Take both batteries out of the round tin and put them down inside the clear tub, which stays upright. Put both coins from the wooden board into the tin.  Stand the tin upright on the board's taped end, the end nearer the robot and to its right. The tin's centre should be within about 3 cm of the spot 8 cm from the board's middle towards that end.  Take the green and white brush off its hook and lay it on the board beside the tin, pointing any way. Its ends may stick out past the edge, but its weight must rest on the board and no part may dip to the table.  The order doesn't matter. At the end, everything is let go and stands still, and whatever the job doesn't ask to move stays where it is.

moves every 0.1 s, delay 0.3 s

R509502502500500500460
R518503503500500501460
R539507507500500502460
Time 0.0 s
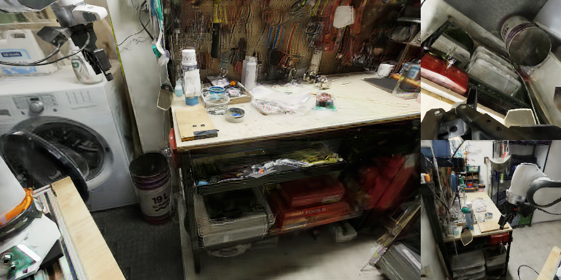C534 R410556427512598517428497570087e355476306

R558510512500500502463
R578513516500500502473
R588515521500500503483
R594516523500499503493
R595516525500499504500
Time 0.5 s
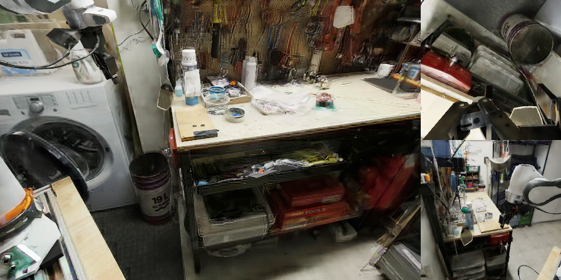C534 R421558428510598518429495571045e360474312

R596516526499499503500
R596516526499499503500
R596516527499499503500
R597516527500499503500
R597516526500499503500
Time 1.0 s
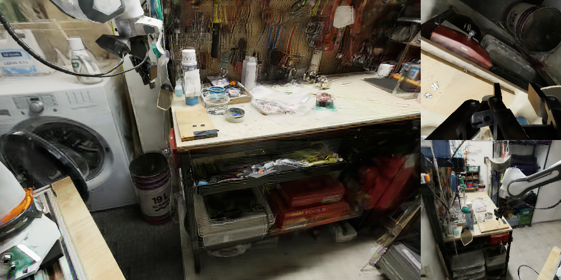C534 R452564433506598518431491571037e377471329

R597516526500499504500
R595516525500499505500
R594515525500499505500
R594515526501499506500
R594515527501498506500
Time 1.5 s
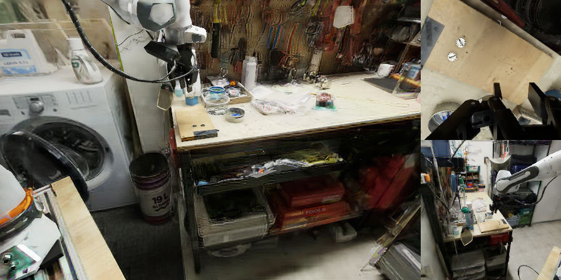C534 R485571440504598518432489572037e399477346

R589517526501498506500
R584520525502498505500
R565527522502499504500
R549533518502499503500
R530529514502498503500
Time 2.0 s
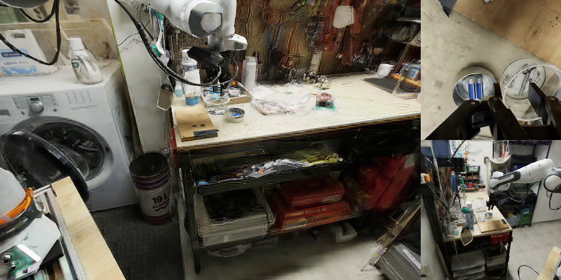C534 R515578446499598518433486573037e421492360

R517522511501498502500
R510509508
R506499505
R503494504
R502493503
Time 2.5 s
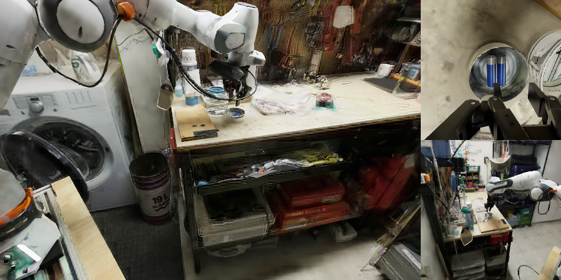C534 R526589449497598518433485573037e432507366

R501494502
R501495502
R501497502
R502499501
hold
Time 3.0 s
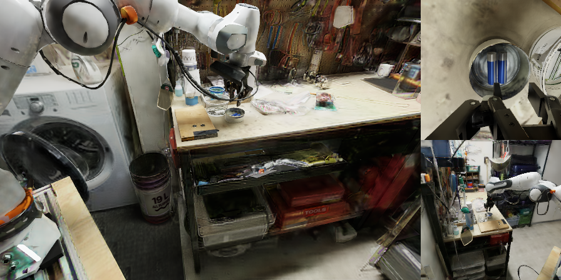C534 R527589450497598518433484572037e434509367

hold
hold
hold
hold
hold
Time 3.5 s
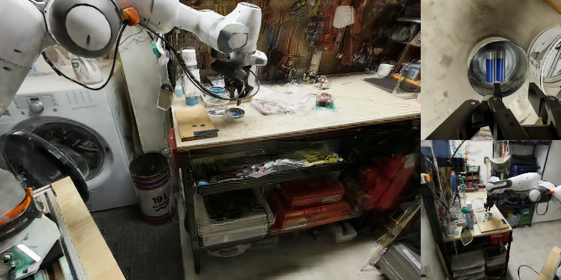C534 R528589451496598519432483572037e434510367

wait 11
R499506497
R500513495500499500500
R500521493
R502528493501498500500
R504530495
R505530497
R505528500
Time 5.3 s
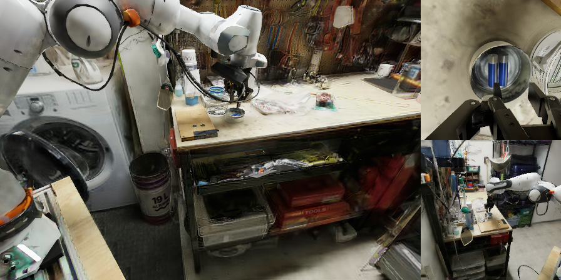C534 R527592449494598518432483571037e434510367

R504527502
R504524503
R504522503
R504515503
R504510502
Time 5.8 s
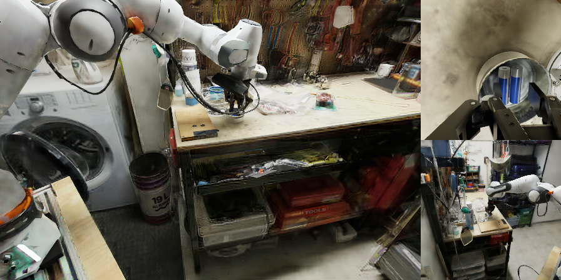C534 R527602448494598518431483571037e436512367

R504506502502500498462
R504505502502500498462
R504505502501500498466
R503505502501500498472
R503505502501500498472
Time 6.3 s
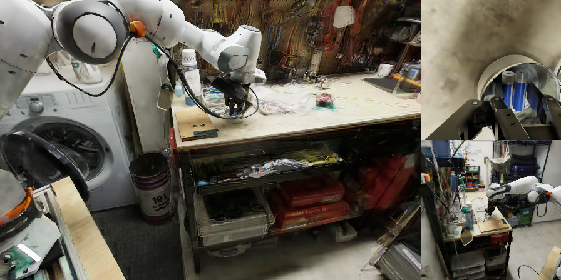C534 R527604448494598518431483571027e436513367

R502505501501500499472
R501505499
R500505499
R500505499
R500505499
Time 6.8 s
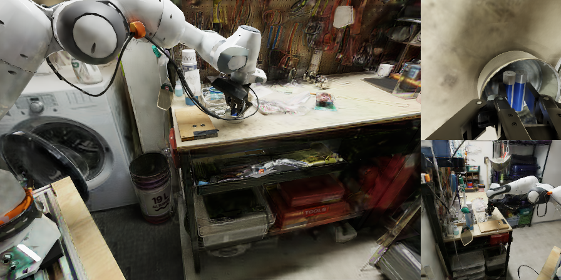C534 R528604449495598519431483570027e436512367

R500505499
R500505499
R500497499
R500488499
R500471499
R499454499
R497445500
R494442500
R493453499
R493464499
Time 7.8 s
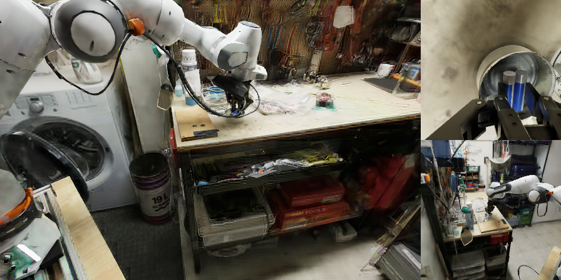C534 R529597449496598521430483570027e435511366

R495479498498502502490
R496488498497502502490
R497492497497502501490
R497493497497502501490
R498493497497502501490
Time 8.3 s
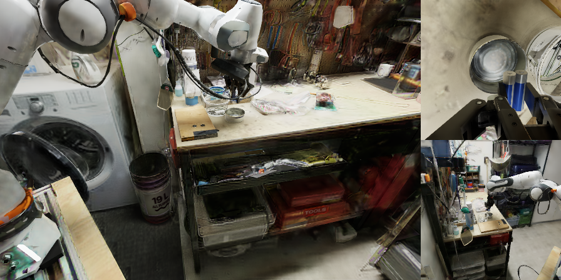C534 R528586450496598521429482569027e433507365

R498493497497502501490
R499493498498502501490
R500495498
R500498499
hold
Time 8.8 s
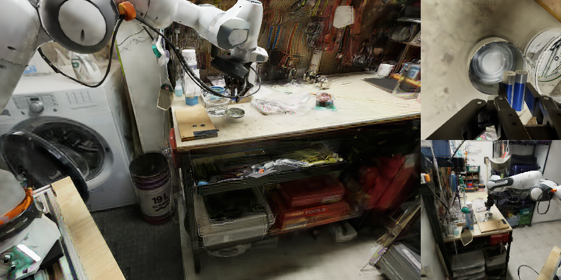C534 R527585449495598520431482570027e433507365

hold
hold
hold
hold
hold
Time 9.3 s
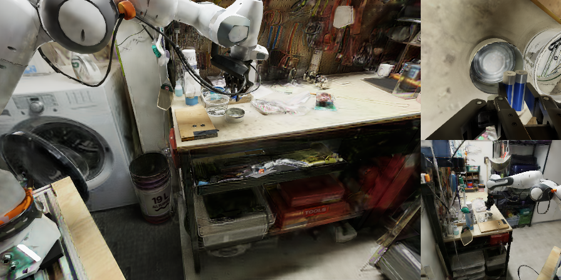C534 R527584449495598519431483570027e433507366

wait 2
R494501506498500499490
R487500512496499498490
R475499523493498497490
R464497532490498496490
R459497536488497495490
R458497536487497494490
R470509526489498496490
R482522516492499498490
R496532506495500500490
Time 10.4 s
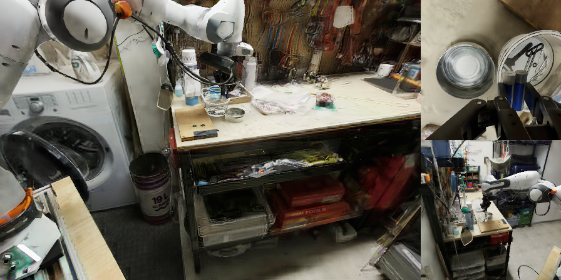C534 R513584461499600508428494569027e429508372

R506537499496501501490
R509534498
R509528501
R507522503
R507518505
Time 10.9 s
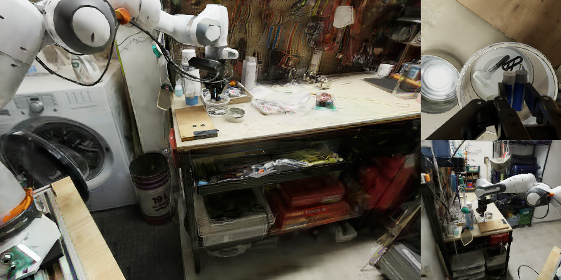C534 R507594464499600499428500569027e426511377

R507511505
R507507504
R506503504502500498514
R506501504502500498507
R506501504502500498507
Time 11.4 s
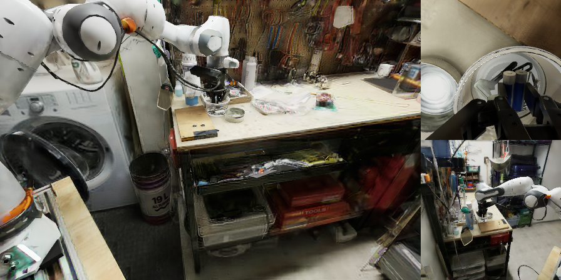C534 R507600464498600498428500569027e427514378

R505501503
R504502502
R503502501
R501503500
R500502500
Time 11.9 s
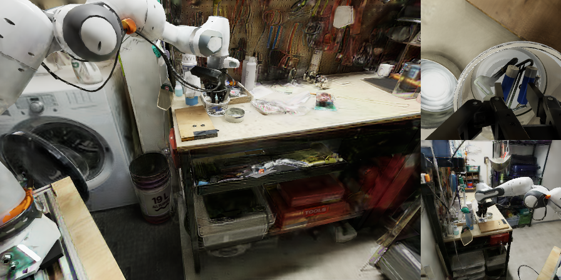C534 R509600465500600499428500569034e427514378

hold
hold
hold
hold
R499490499
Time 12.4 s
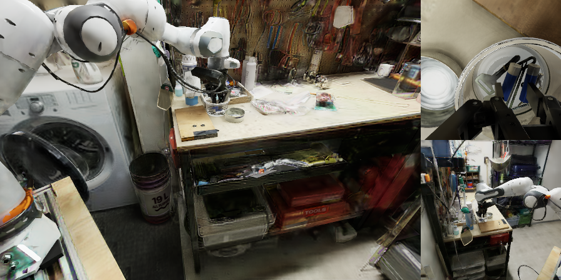C534 R509600465500600499428501569034e427514378

R499480499
R499461499
R498444499
R491441484
R485446469
R477465449498499502495
R469482433498499503495
R464496425499499503500
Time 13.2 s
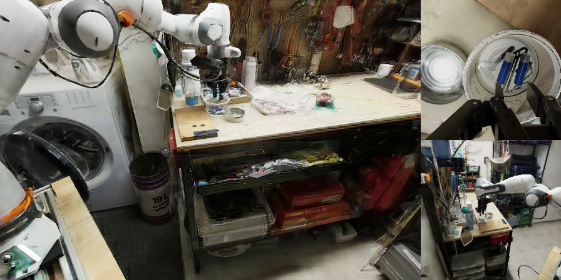C534 R510586465503600501428501570034e425509375

R462503422
R460512426
R461518432
R463522441
R466524448
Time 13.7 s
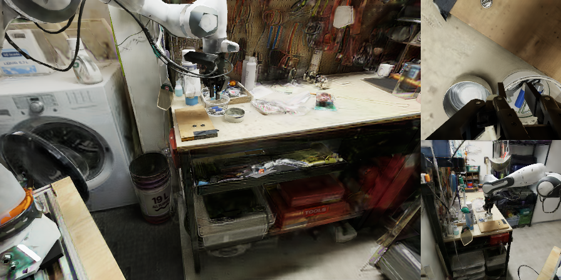C534 R504583444501600499429502570029e418493364

R472519460
R477513470
R483504482
R488498490
R491495495
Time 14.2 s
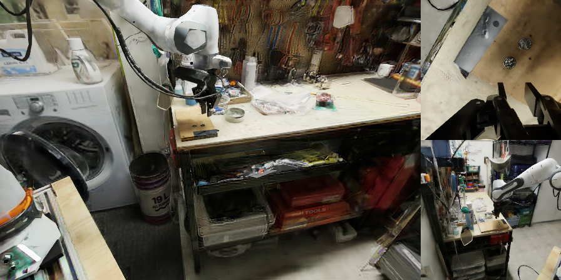C534 R496593426501600498429502570029e410484355

R494495497
R495496498
R497497499
R498499501
R499501502
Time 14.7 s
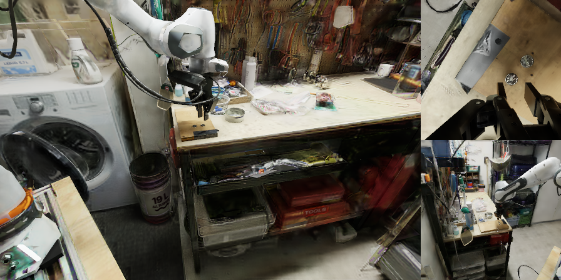C534 R494593424500600499428501570029e408481353

R500501502
R501502502
R502501501
R502501501
R502501501
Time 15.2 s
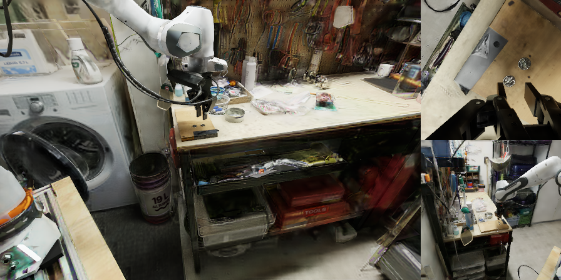C534 R493592423500600500428500569029e408481352

R502501501
R501501501
R501501501
R501501501
R501501501
R501501501
R502501501
R502500501
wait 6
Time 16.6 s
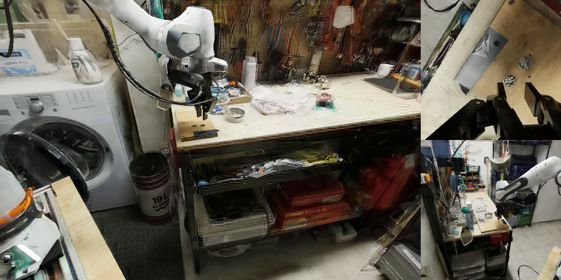C534 R493592424500600500428500569029e408481352

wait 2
R499508500
R499516500
R499522501
R499526501
R499525501
R498522501
R497514500
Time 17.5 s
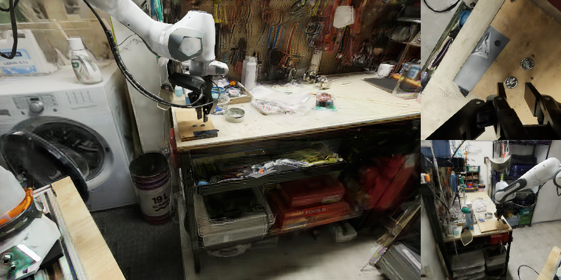C534 R494597424499600499428500569029e409482354

R497507500
R500500500500500500500
hold
hold
hold
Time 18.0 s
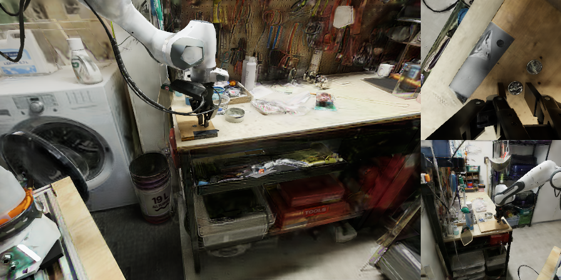C534 R494601424499600499428500569029e411484355

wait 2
R500501500
hold
R500501500500500500470
R500501500500500500470
R500502500500500500474
R500502499500500500483
R500502499500500500483
R500502499500500500483
hold
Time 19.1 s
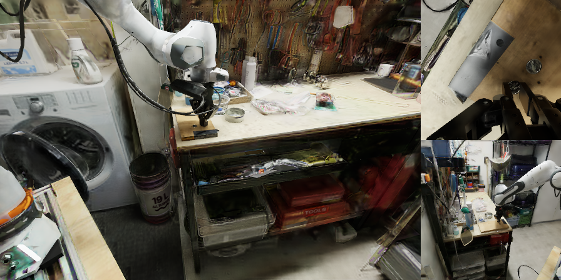C534 R494601424499600499428500569016e411484355

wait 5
R500495499
R500488499
R500478499
R500469500
R498465500
R495465500
R494472499
R493479498
R493485498
R493487498
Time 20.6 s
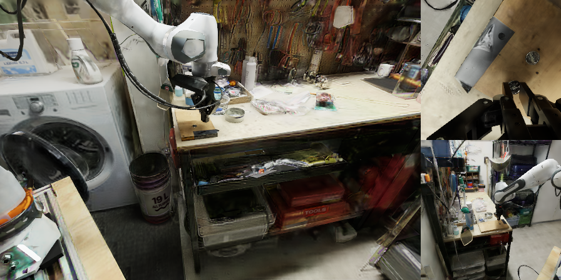C534 R496595425500600500428500570016e411483354

R493487498
R493487498
R494488499
R496490499
R498495500
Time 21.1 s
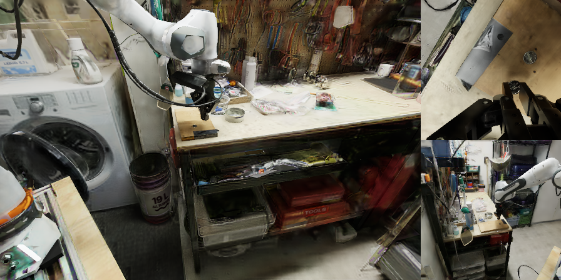C534 R495593424500600500428500569016e410482353

hold
R500502500
R500503500
R500503500
R500503500
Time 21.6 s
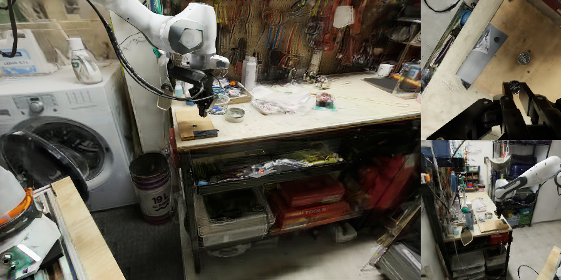C534 R494590424499600500428500569016e408481352

R500503500
R500503500
R501503500
R501502500
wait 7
R506498504500496499490
R511496507500492499490
R521492514501483498490
R530489520501476498490
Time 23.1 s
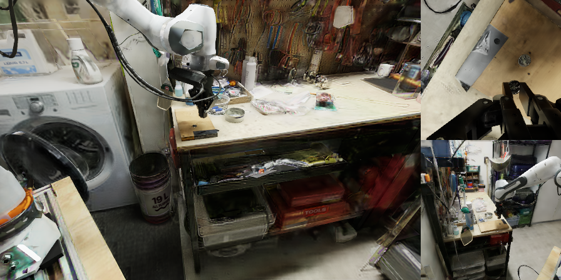C534 R494591424499600499427500569016e409482353

R538489524501470498490
R542490527500466499490
R544494527500464500490
R545497528500463500490
R547502529500463500490
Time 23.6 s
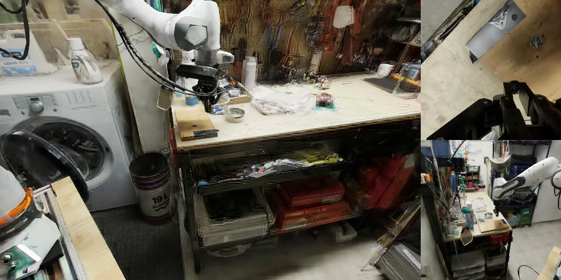C534 R503587430504600501411503546016e413485356

R547505529500463500490
R546509529500464500490
R544511528500465500490
R537513524501469500490
R531514520501473501490
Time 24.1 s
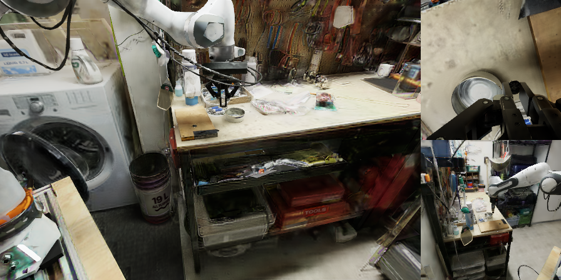C534 R517587440507600502400507502016e423495362

R523519514501482501490
R518522511501489502490
R512526507501494502490
R508528506501497502490
R506525504502498502490
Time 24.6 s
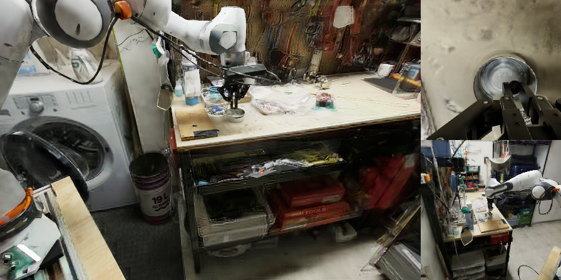C534 R527594446508600504404508473016e431506366

R506521505502498501490
R506512504503498500490
R506505504503499500490
R505500504503499500514
R505497503503499501513
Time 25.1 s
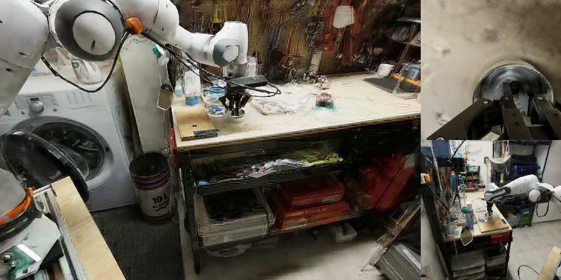C534 R527604446506600502404507471016e434511368

R504497503503499501513
R504497503502499501505
R504499502
R503500502
hold
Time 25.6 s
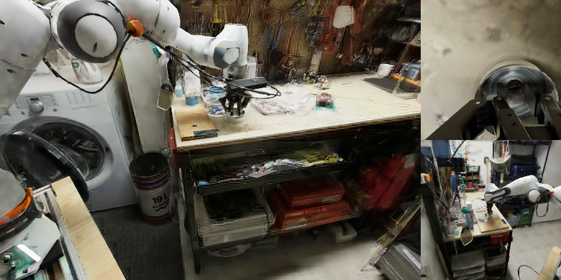C534 R528604447506600504405507471029e435512368

hold
R498500500
R497500499
R497499498
R498499498
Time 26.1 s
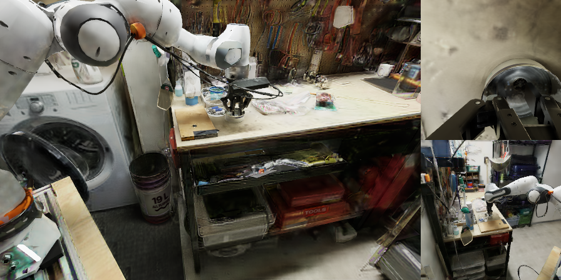C534 R529604448506600505405507471029e436513368

R498499499
R499489499
R499479499
R494462497
R489448494
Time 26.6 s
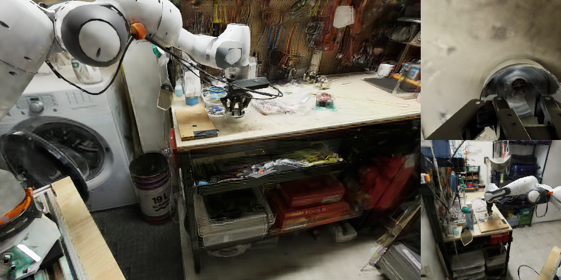C534 R529604447505600505405506471029e435512368

R466450482
R446457470499499502500
R426475458498499503500
R414488450498500504500
R411502447498501503500
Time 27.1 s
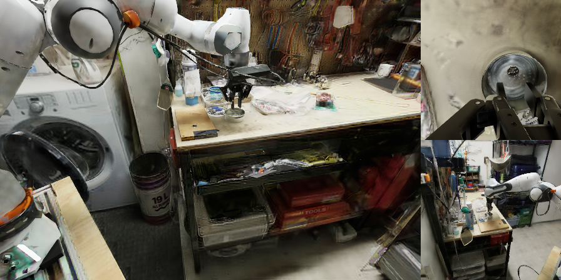C534 R526589446506600505405507470029e431505365

R412512446499501502500
R422517451
R432518456501503501500
R448514464501503500500
R461511471502504500500
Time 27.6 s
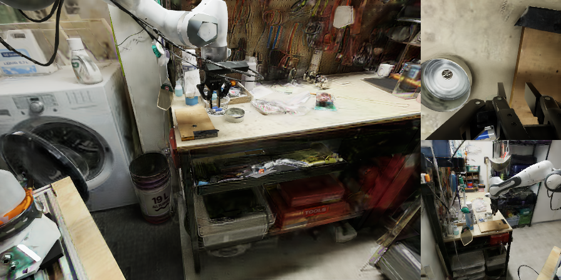C534 R502588435501600500406501466029e418488356

R475506480502504499500
R485503486503504499500
R491501491503504499500
R494500494503504499500
R495500495503504499500
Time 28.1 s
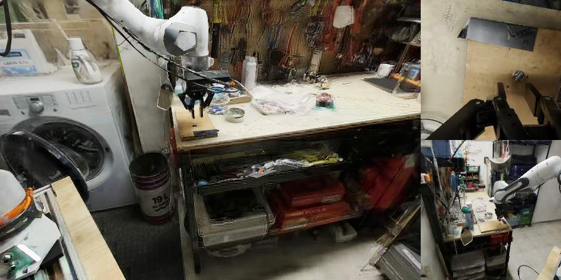C534 R487592425499600498406499465029e408480350

R495500496503504499500
R495500495502503499500
R495500496
R497500497
R498500499
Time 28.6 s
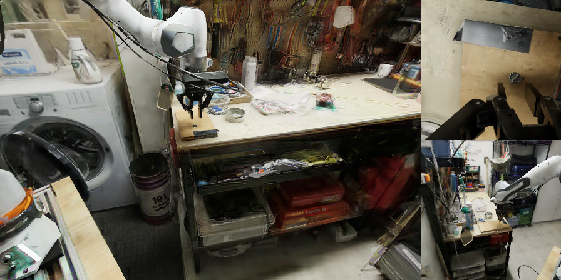C534 R486593424500600500405500467029e406479349

hold
hold
R502501502
R502501502
R502501502
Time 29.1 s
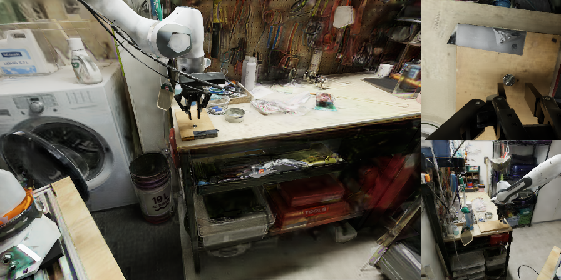C534 R485592423501600500405501469029e405478348

R502500502
R502501502
R502501502
R502500502
R502500502
R502501501
R502501501
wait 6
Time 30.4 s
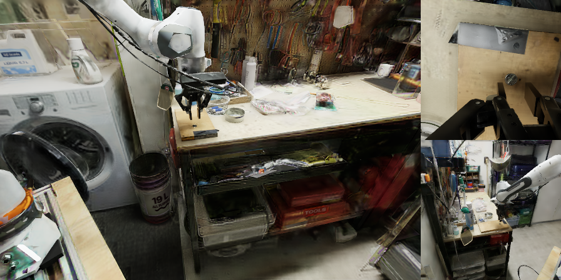C534 R486593424501600500405501469029e405479348

R499506499
R500513499
R500519499
R500523499
R501522499
R500520499
R500513498
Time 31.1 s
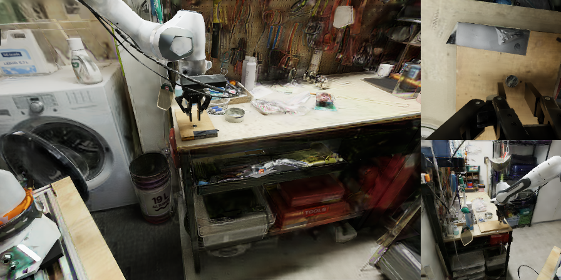C534 R486596424499600500405499469029e407480349

R500508497
R500503497500500498470
R499502497500500498470
R499502497500500498474
R499502496500500498483
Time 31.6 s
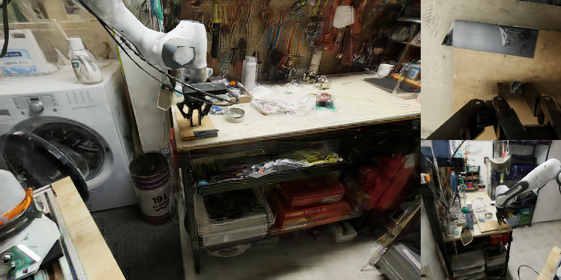C534 R486601424499600500405499469026e409481351

R499502496500500498483
R499502496500500498483
R499502496
R499502496
R499502496
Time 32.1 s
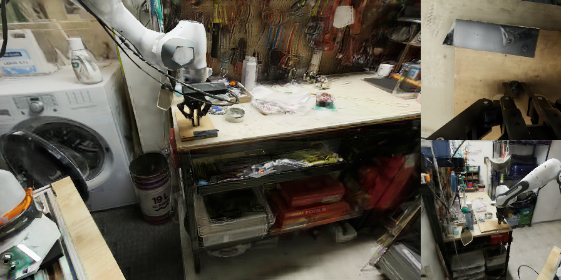C534 R486601424500600501405500469016e409481351

R499502496
R499502496
R499502496
R499495496
R499488496
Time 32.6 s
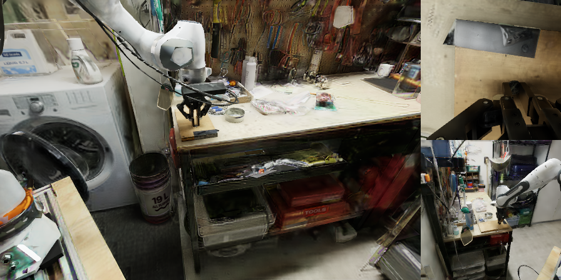C534 R486601424501600501405501468016e408480350

R499478496
R498468497
R498467496
R497468496
R498477497
R498484498
R499490499
R499492499499501503490
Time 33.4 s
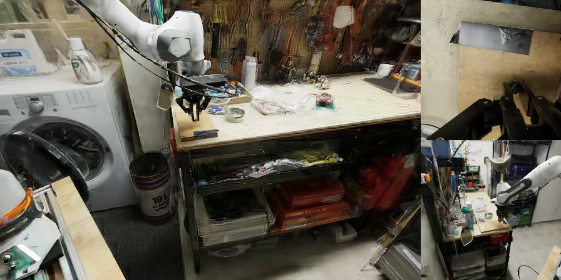C534 R486593424503600502405503468016e405479348

R499492499499501503490
R499492500
R499493501
R499495502
R499497502
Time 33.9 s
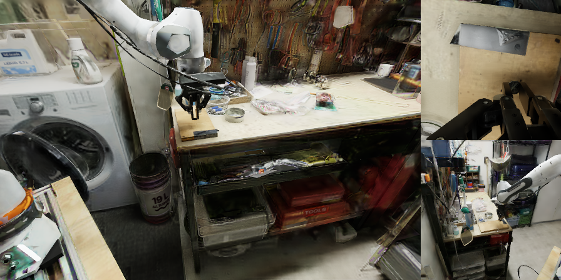C534 R486592423502600501405502468016e405478348

R499499502
hold
hold
hold
hold
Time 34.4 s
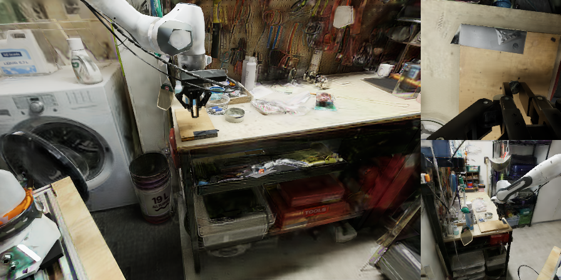C534 R486590423500600500405501469016e405478348

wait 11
R509498505
R518496510501499499490
R537492521
R554489530501499498490
R568489539501499498490
R577490543500499497490
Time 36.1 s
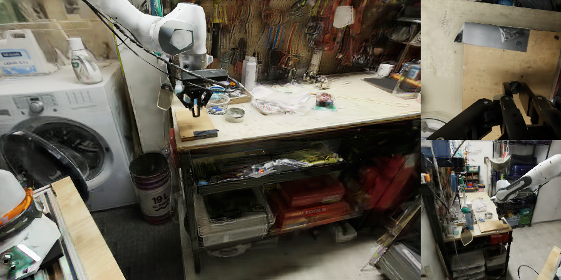C534 R489589425501600502405502469016e408480350

R580498546500499497490
R581506548
R571516545499499498490
R562524541499499497490
R545530532499499497490
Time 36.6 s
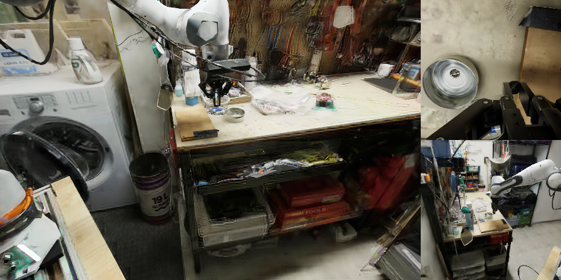C534 R512585439503600506405505470016e421492358

R532531524498499498490
R520531515498499498490
R513529509498499498490
R509525505498499497490
R508521503498499497490
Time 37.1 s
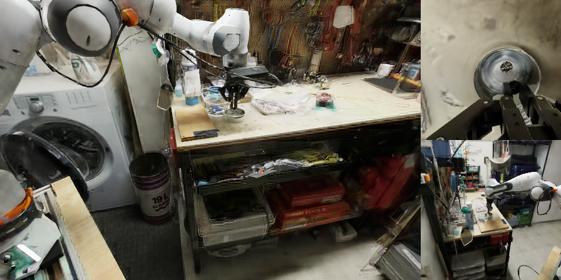C534 R526596449503600507405505470016e434509366

R508512503498499496490
R508505504499499496490
R508500504499499496514
R507498504499499496513
R507499504499499496513
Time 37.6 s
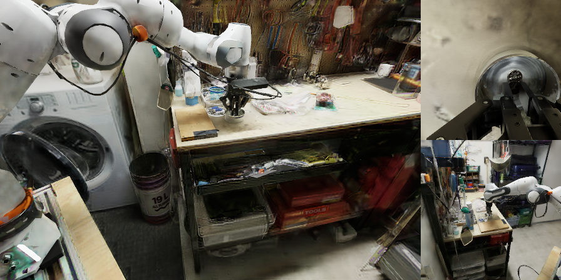C534 R527604449502600506405504470016e436515368

R506500503499499496505
R505500503499500496500
R503501502
R502500501
hold
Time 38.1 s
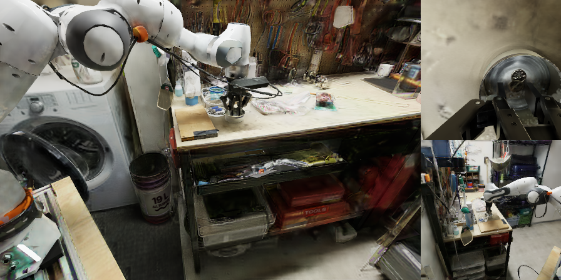C534 R528604450505600505405506468029e436515369

hold
hold
hold
hold
hold
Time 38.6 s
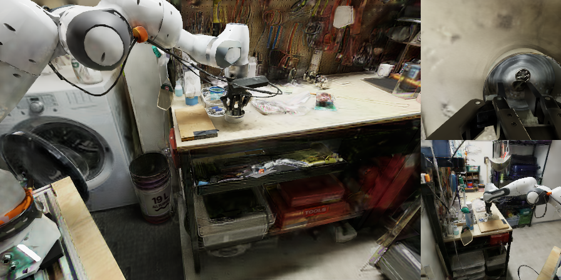C534 R529604450506600505405507468029e436515369

R499490500
R499480500
R494466497499499501500
R487456494498499502500
R473464487497499505500
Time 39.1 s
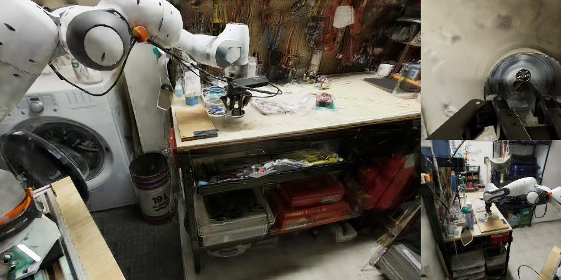C534 R530603451507600505405508469029e436514369

R461476482495499507500
R459490480495499507500
R459499480495500507500
R467501484497500506500
R475499487498500505500
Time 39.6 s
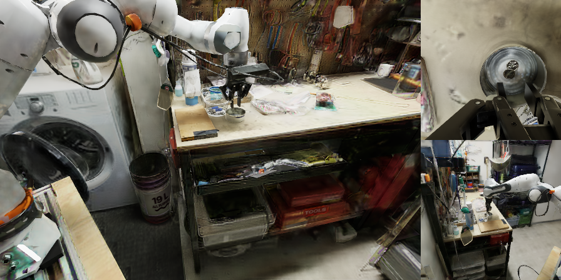C534 R526592449505600503405506469029e433510368

R480497490499500504500
R484497492499500503500
R485497493500500503500
R486497493500500503500
R488497494
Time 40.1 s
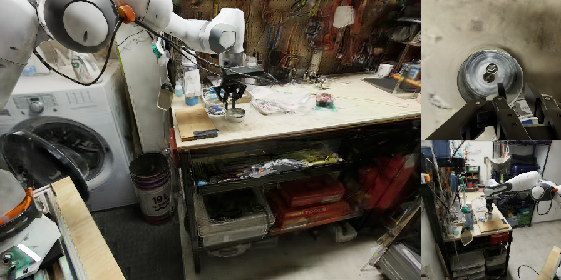C534 R521593447503600501405503469029e431506367

R490497496
R494498497
R497500499
hold
R501502501
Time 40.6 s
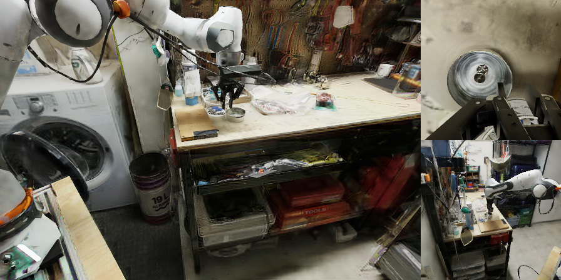C534 R518592445501600500405501469029e430504366

R502501502
R502501502
R502501502
R502501502
R502501502
R502501502
R502501502
R502501502
R502501502
R502501502
R503500502
R502500501
R502500501
hold
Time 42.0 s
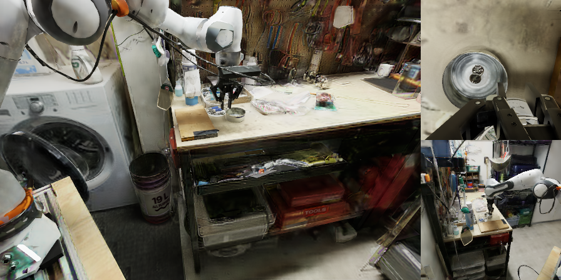C534 R517592445500600501405500469029e430503365

hold
hold
hold
hold
R501507500
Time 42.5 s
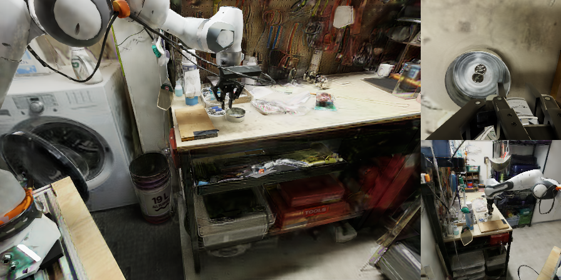C534 R518592445500600501405501469029e430504365

R502514501
R502521502
R503526502
R504525503
R504522503
R504514503501499498470
R504507502500499498470
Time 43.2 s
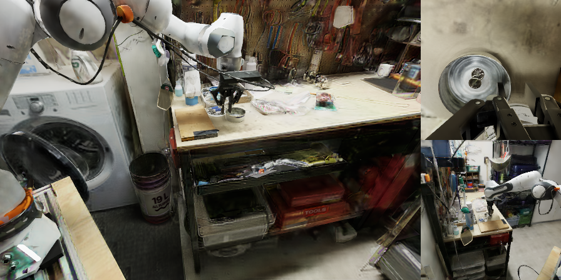C534 R517599445498600500405499469029e431506366

R503502502500500497474
R504500502501500497484
R504499502500500497493
R502501501500500498495
R501502500
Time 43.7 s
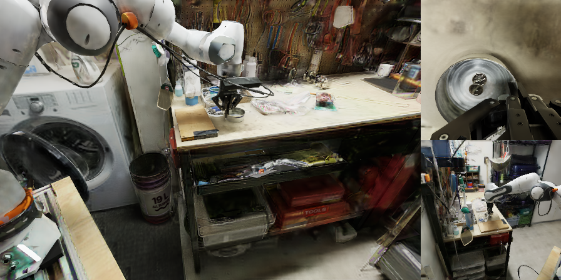C534 R518602445498600500405498469004e432507367

R501502499
R500503499
R500503498
R499503498
R499503497
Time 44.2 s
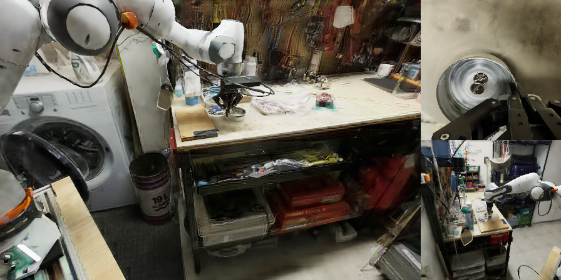C534 R519602446500600501405500469004e432507367

R499503497
R499502497
R499495496
R499487496
R499478491
R499468486
R499465484
R496466483
R494474485
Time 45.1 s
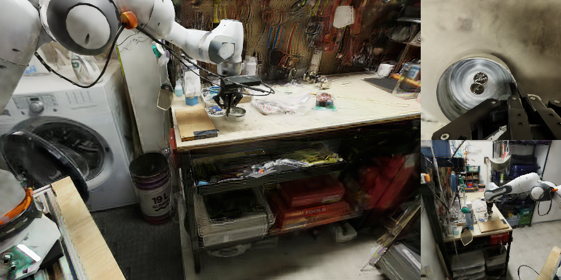C534 R520600446501600501405501468004e432507366

R493482487
R493488490
R494490491
R494490492
R495489492
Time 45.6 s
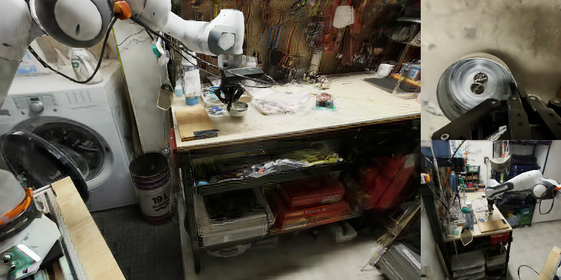C534 R520594444502600501405502469004e430504365

R496489494
R496492496
R496496499
R496500502
R497502503
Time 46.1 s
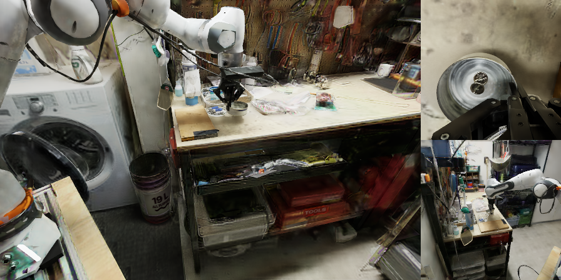C534 R520592441501600499405501469004e430503364

R499502503
R501501502
R502501501
R502501501
R502501501
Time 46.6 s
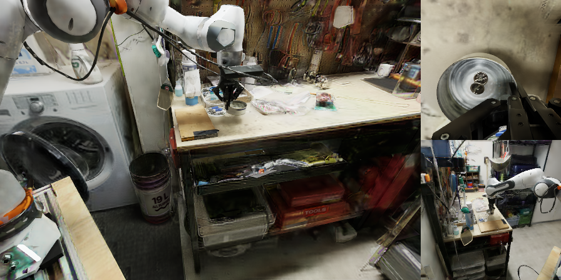C534 R518591441500600500405500469003e429501363

R502501502
R501501502
R501501502
R502501502
R502501501
R502501501
R502501501
R502501501
R502501501
R494500495
R487500488
R469499476
R453497464
R437494455
R427492449
R421492448
R419493448
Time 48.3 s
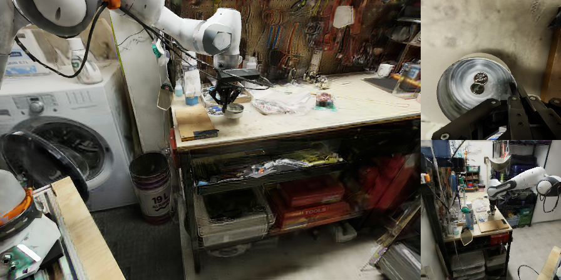C534 R512593437499600501405500469003e424495359

R427496452
R435499456
R451504464
R463509472
R476513480
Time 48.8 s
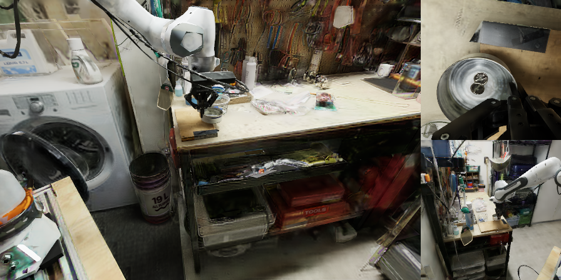C534 R488592424499600500405499468003e409481350

R484515486
R490511490
R494505492
R494502493500501499526
R494502493500501499526
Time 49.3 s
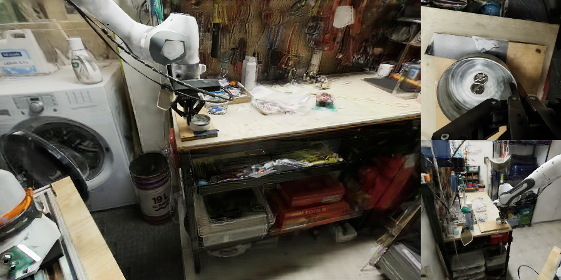C534 R480597418500600500405500468004e402477346

R494492493500501499524
R495481494500501499514
R495459496500501499506
R493442498
R486427508506505499500
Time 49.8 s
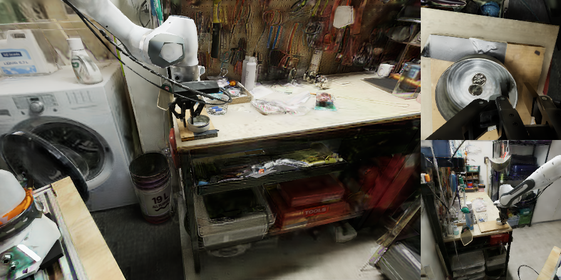C534 R480597418500600500405500468029e400476345

R481419519513509499500
R472417531520514498540
R465417538523516498540
R460419542525518498536
R459421545526519497527
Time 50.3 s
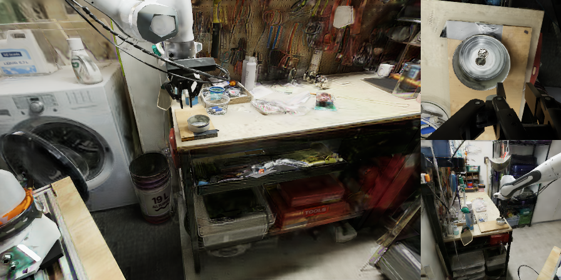C534 R477573424503599513403506475033e390473339

R459423545527520496518
R460425545527521496509
R461425544528521497500
R461425544528521497500
R463425544528520497500
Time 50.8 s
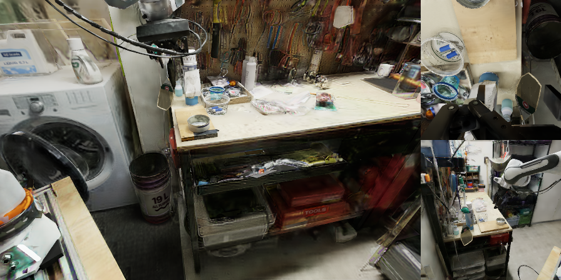C534 R465542444513589544401514500070e374471331

R463426544528520498500
R466431542526519498500
R469436539525518499500
R475446532521515499500
R482453527517513499500
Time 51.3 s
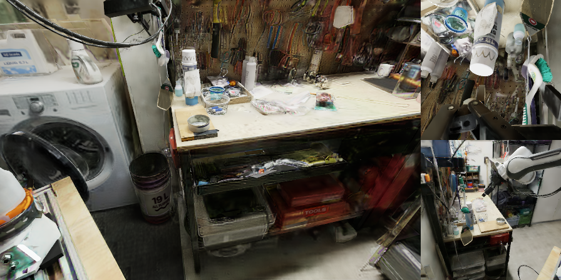C534 R452513463530567568405514529070e363472325

R490464519512510499500
R496472515509508499500
R500482508505505500500
R503489504503504500500
R503492502
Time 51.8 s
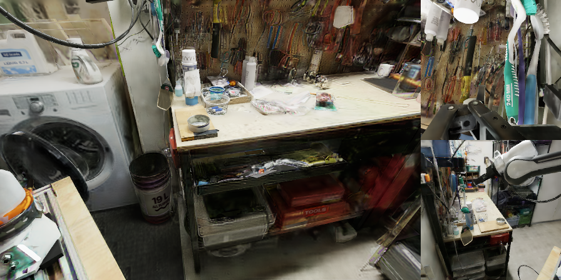C534 R442497473541550576411507544070e357473326

R503494501
R502494501
R501494501
R501495501
R500497501
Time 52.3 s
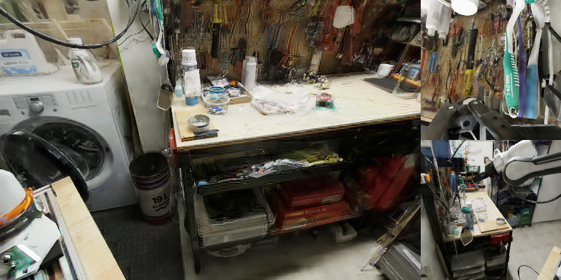C534 R443495474543548576412505546070e356473328

hold
hold
hold
hold
R503506506499499500466
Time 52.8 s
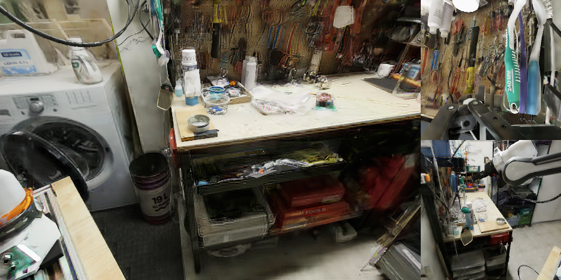C534 R443494474544548576412505547070e356473328

R505510513499499500466
R508517524500500500469
R512521533500500501479
R514521537501499501489
R515519537
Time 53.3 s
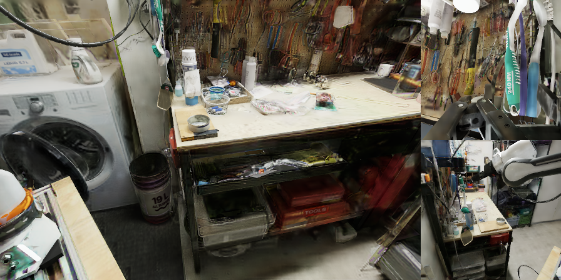C534 R443496476544549575412507548046e358473330

R514514532
R512511528
R509508524
R508507522
R507506520
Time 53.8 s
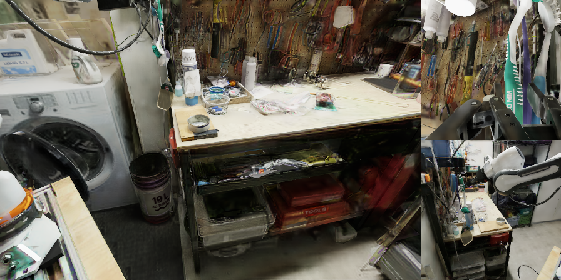C534 R448503486545549575412507548035e365473338

R507506519
R504503514
R502501510
R500499507
R498498506
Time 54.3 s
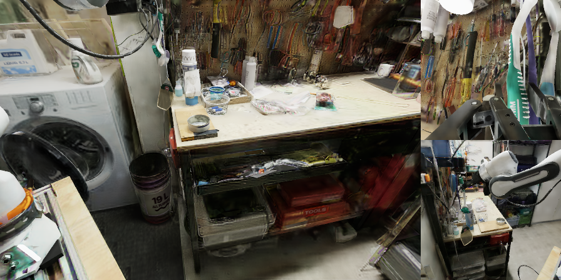C534 R451506491545549575413507548035e370473342

R498499505501499500464
R498500504501499500464
R499501502501499500468
R500501501501500500476
R500501500500500500477
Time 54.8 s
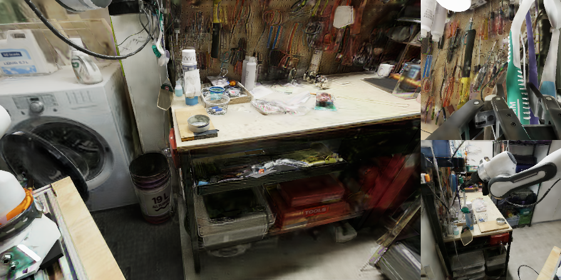C534 R451506493544548576412506547023e372473343

R500501500500500500477
hold
hold
hold
hold
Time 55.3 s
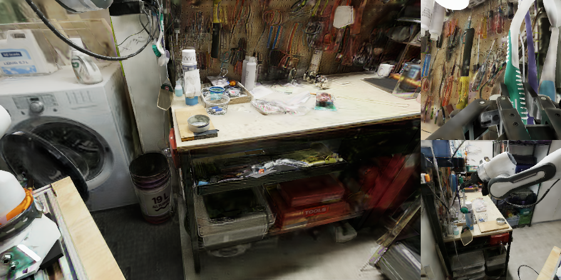C534 R451506493544548576412505547022e373473343

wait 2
R497498497
R495495494
R491494489
R487493485
R484494479
R482494475
R478496470
R476497466
R477498467
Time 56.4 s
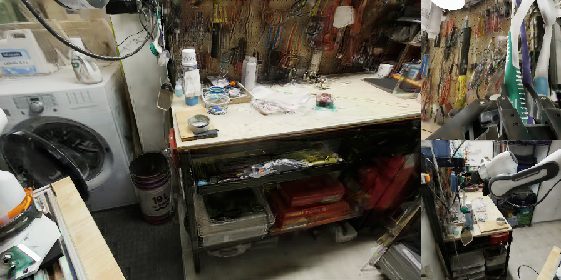C534 R448505491543547577412503547022e370472341

R481498469
R488498475
R493498480
R496499485
R498499488
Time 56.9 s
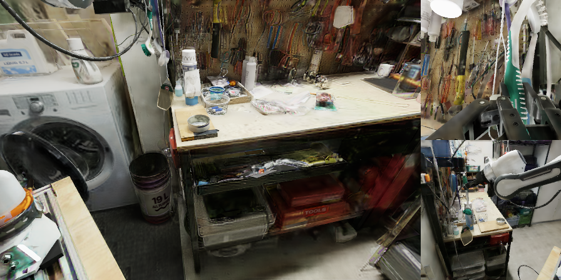C534 R441504484543547577412504547022e363473336

R498499490
R497499491
R497498492
R497498494
R498499497
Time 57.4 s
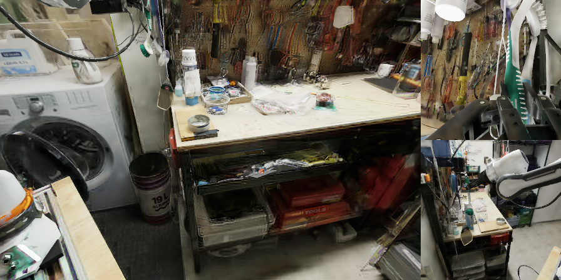C534 R441504482544548576412505547022e360473334

hold
hold
R501501501
R501501502
R501500502
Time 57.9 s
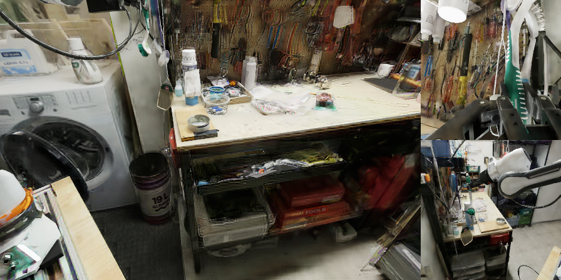C534 R440503480544548576412506547022e359473332

R501500502
R501500502
R501500502
R501500502
R501500502
R501500502
R501499502
R501499502
R500498502
R500498501
R500498501
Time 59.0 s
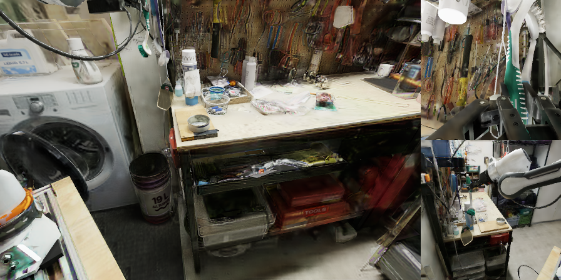C534 R440504480544548576412505547022e359473332

R502503500497497498490
R503509498493494497490
R505523494485487494490
R507534491478482492490
R508544488472477490490
R509550487468474489490
R509552486466471488490
R510553486465470487490
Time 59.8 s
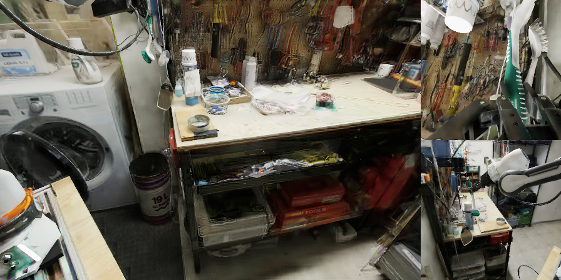C534 R442512477537558572407520532022e364472332

R511552486465470487490
R511553486465470487490
R512553486465470487490
R512552485465471487490
R514552485465471487490
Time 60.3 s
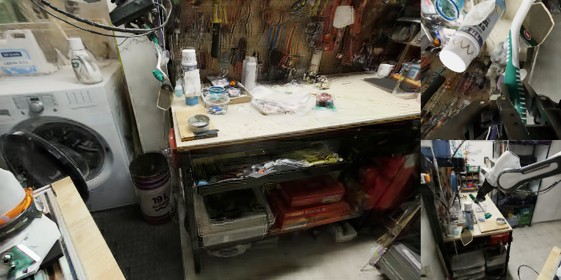C534 R446532471527581552409540485022e373471335

R514551485464471487490
R513551486464471487490
R513550486464471486490
R513550487465471487490
R513549488465471487490
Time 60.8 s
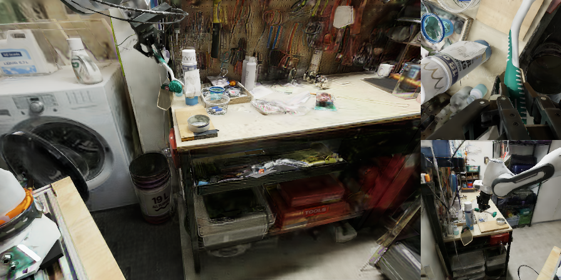C534 R451550465527593526428537441022e382472342

R513545491468474488490
R512541494470476488490
R511538498478483491490
R511538500485489494490
R511538503492494496490
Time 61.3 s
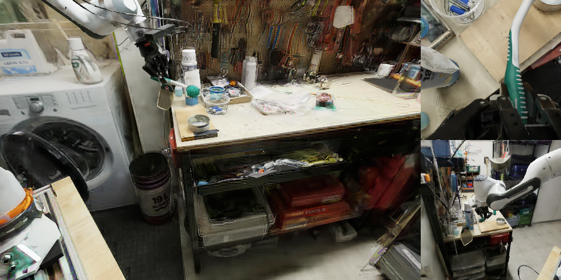C534 R456572459540591495464511407022e393477353

R513540504495497497490
R512537507498499497490
R510535510
R507529510501501497490
R504523509501501497490
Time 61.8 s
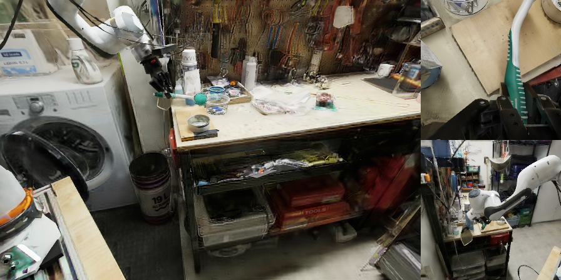C534 R459587459544589487474499403022e401482360

R503517507502501497490
R502514506502501497490
R502508504502501496490
R502503504502501496490
R502500503502501496523
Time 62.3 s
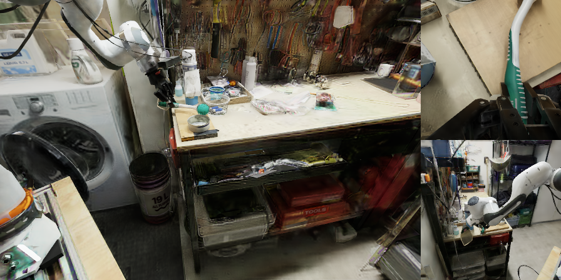C534 R460597460544589487474499403022e405486365

R501498503502501497523
R501498503502501497523
R501498503501501497515
R497492503501500497506
R493485503
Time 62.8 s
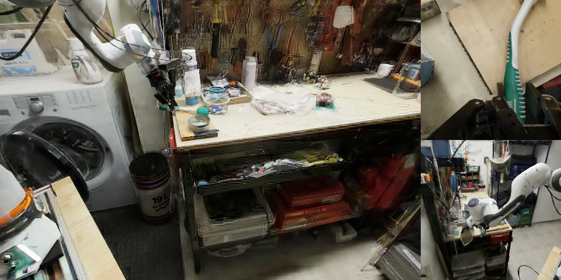C534 R460598461544589487474499404039e406486365

R486472503
R481461502
R478456500
R475455497
R478464495498501501500
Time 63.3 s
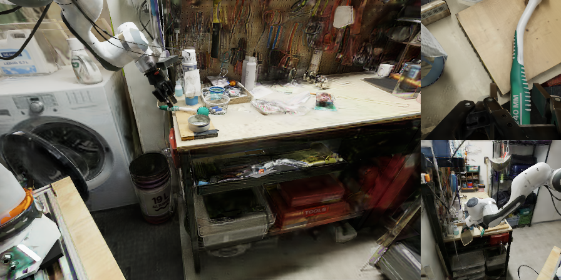C534 R459594464547588490475502403046e403485365

R482473493497501502500
R488485492497500503500
R492492491496500503500
R494497491496500503500
R494498491496500503500
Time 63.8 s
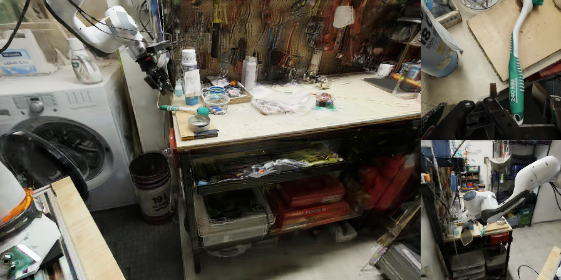C534 R453581466549587491473505404046e399482362

R494498492497500503500
R494498492497500503500
R495497494497500502500
R497497495
R499497497
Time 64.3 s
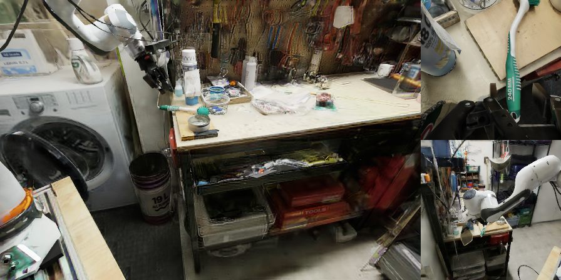C534 R452581465547587489473503404046e398482362

R500499498
hold
hold
hold
hold
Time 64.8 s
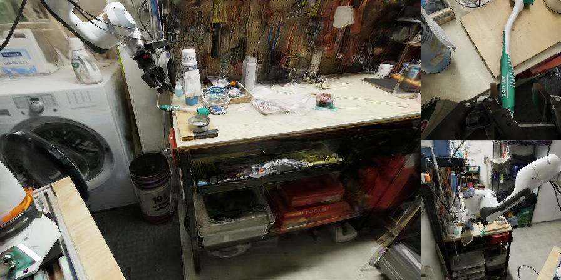C534 R451580464547588487473500404046e398482362

hold
hold
hold
hold
hold
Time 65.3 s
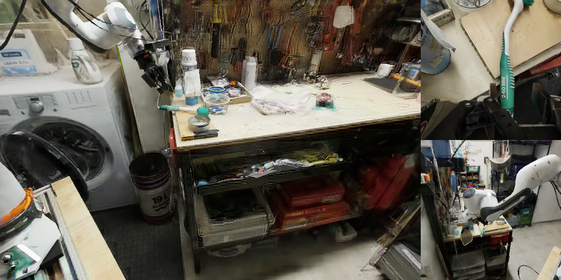C534 R451580464547588487473500404046e398482362

hold
hold
hold
hold
hold
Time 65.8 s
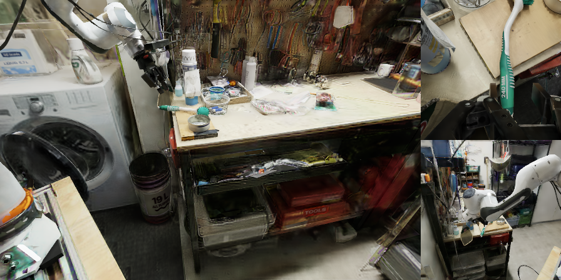C534 R451580464547588487473500404046e398482362

hold
hold
hold
hold
hold
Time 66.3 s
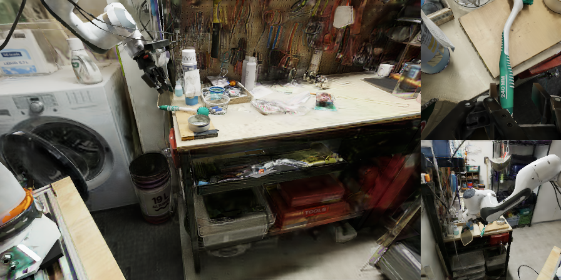C534 R451581464547588487473500404046e398482362

done
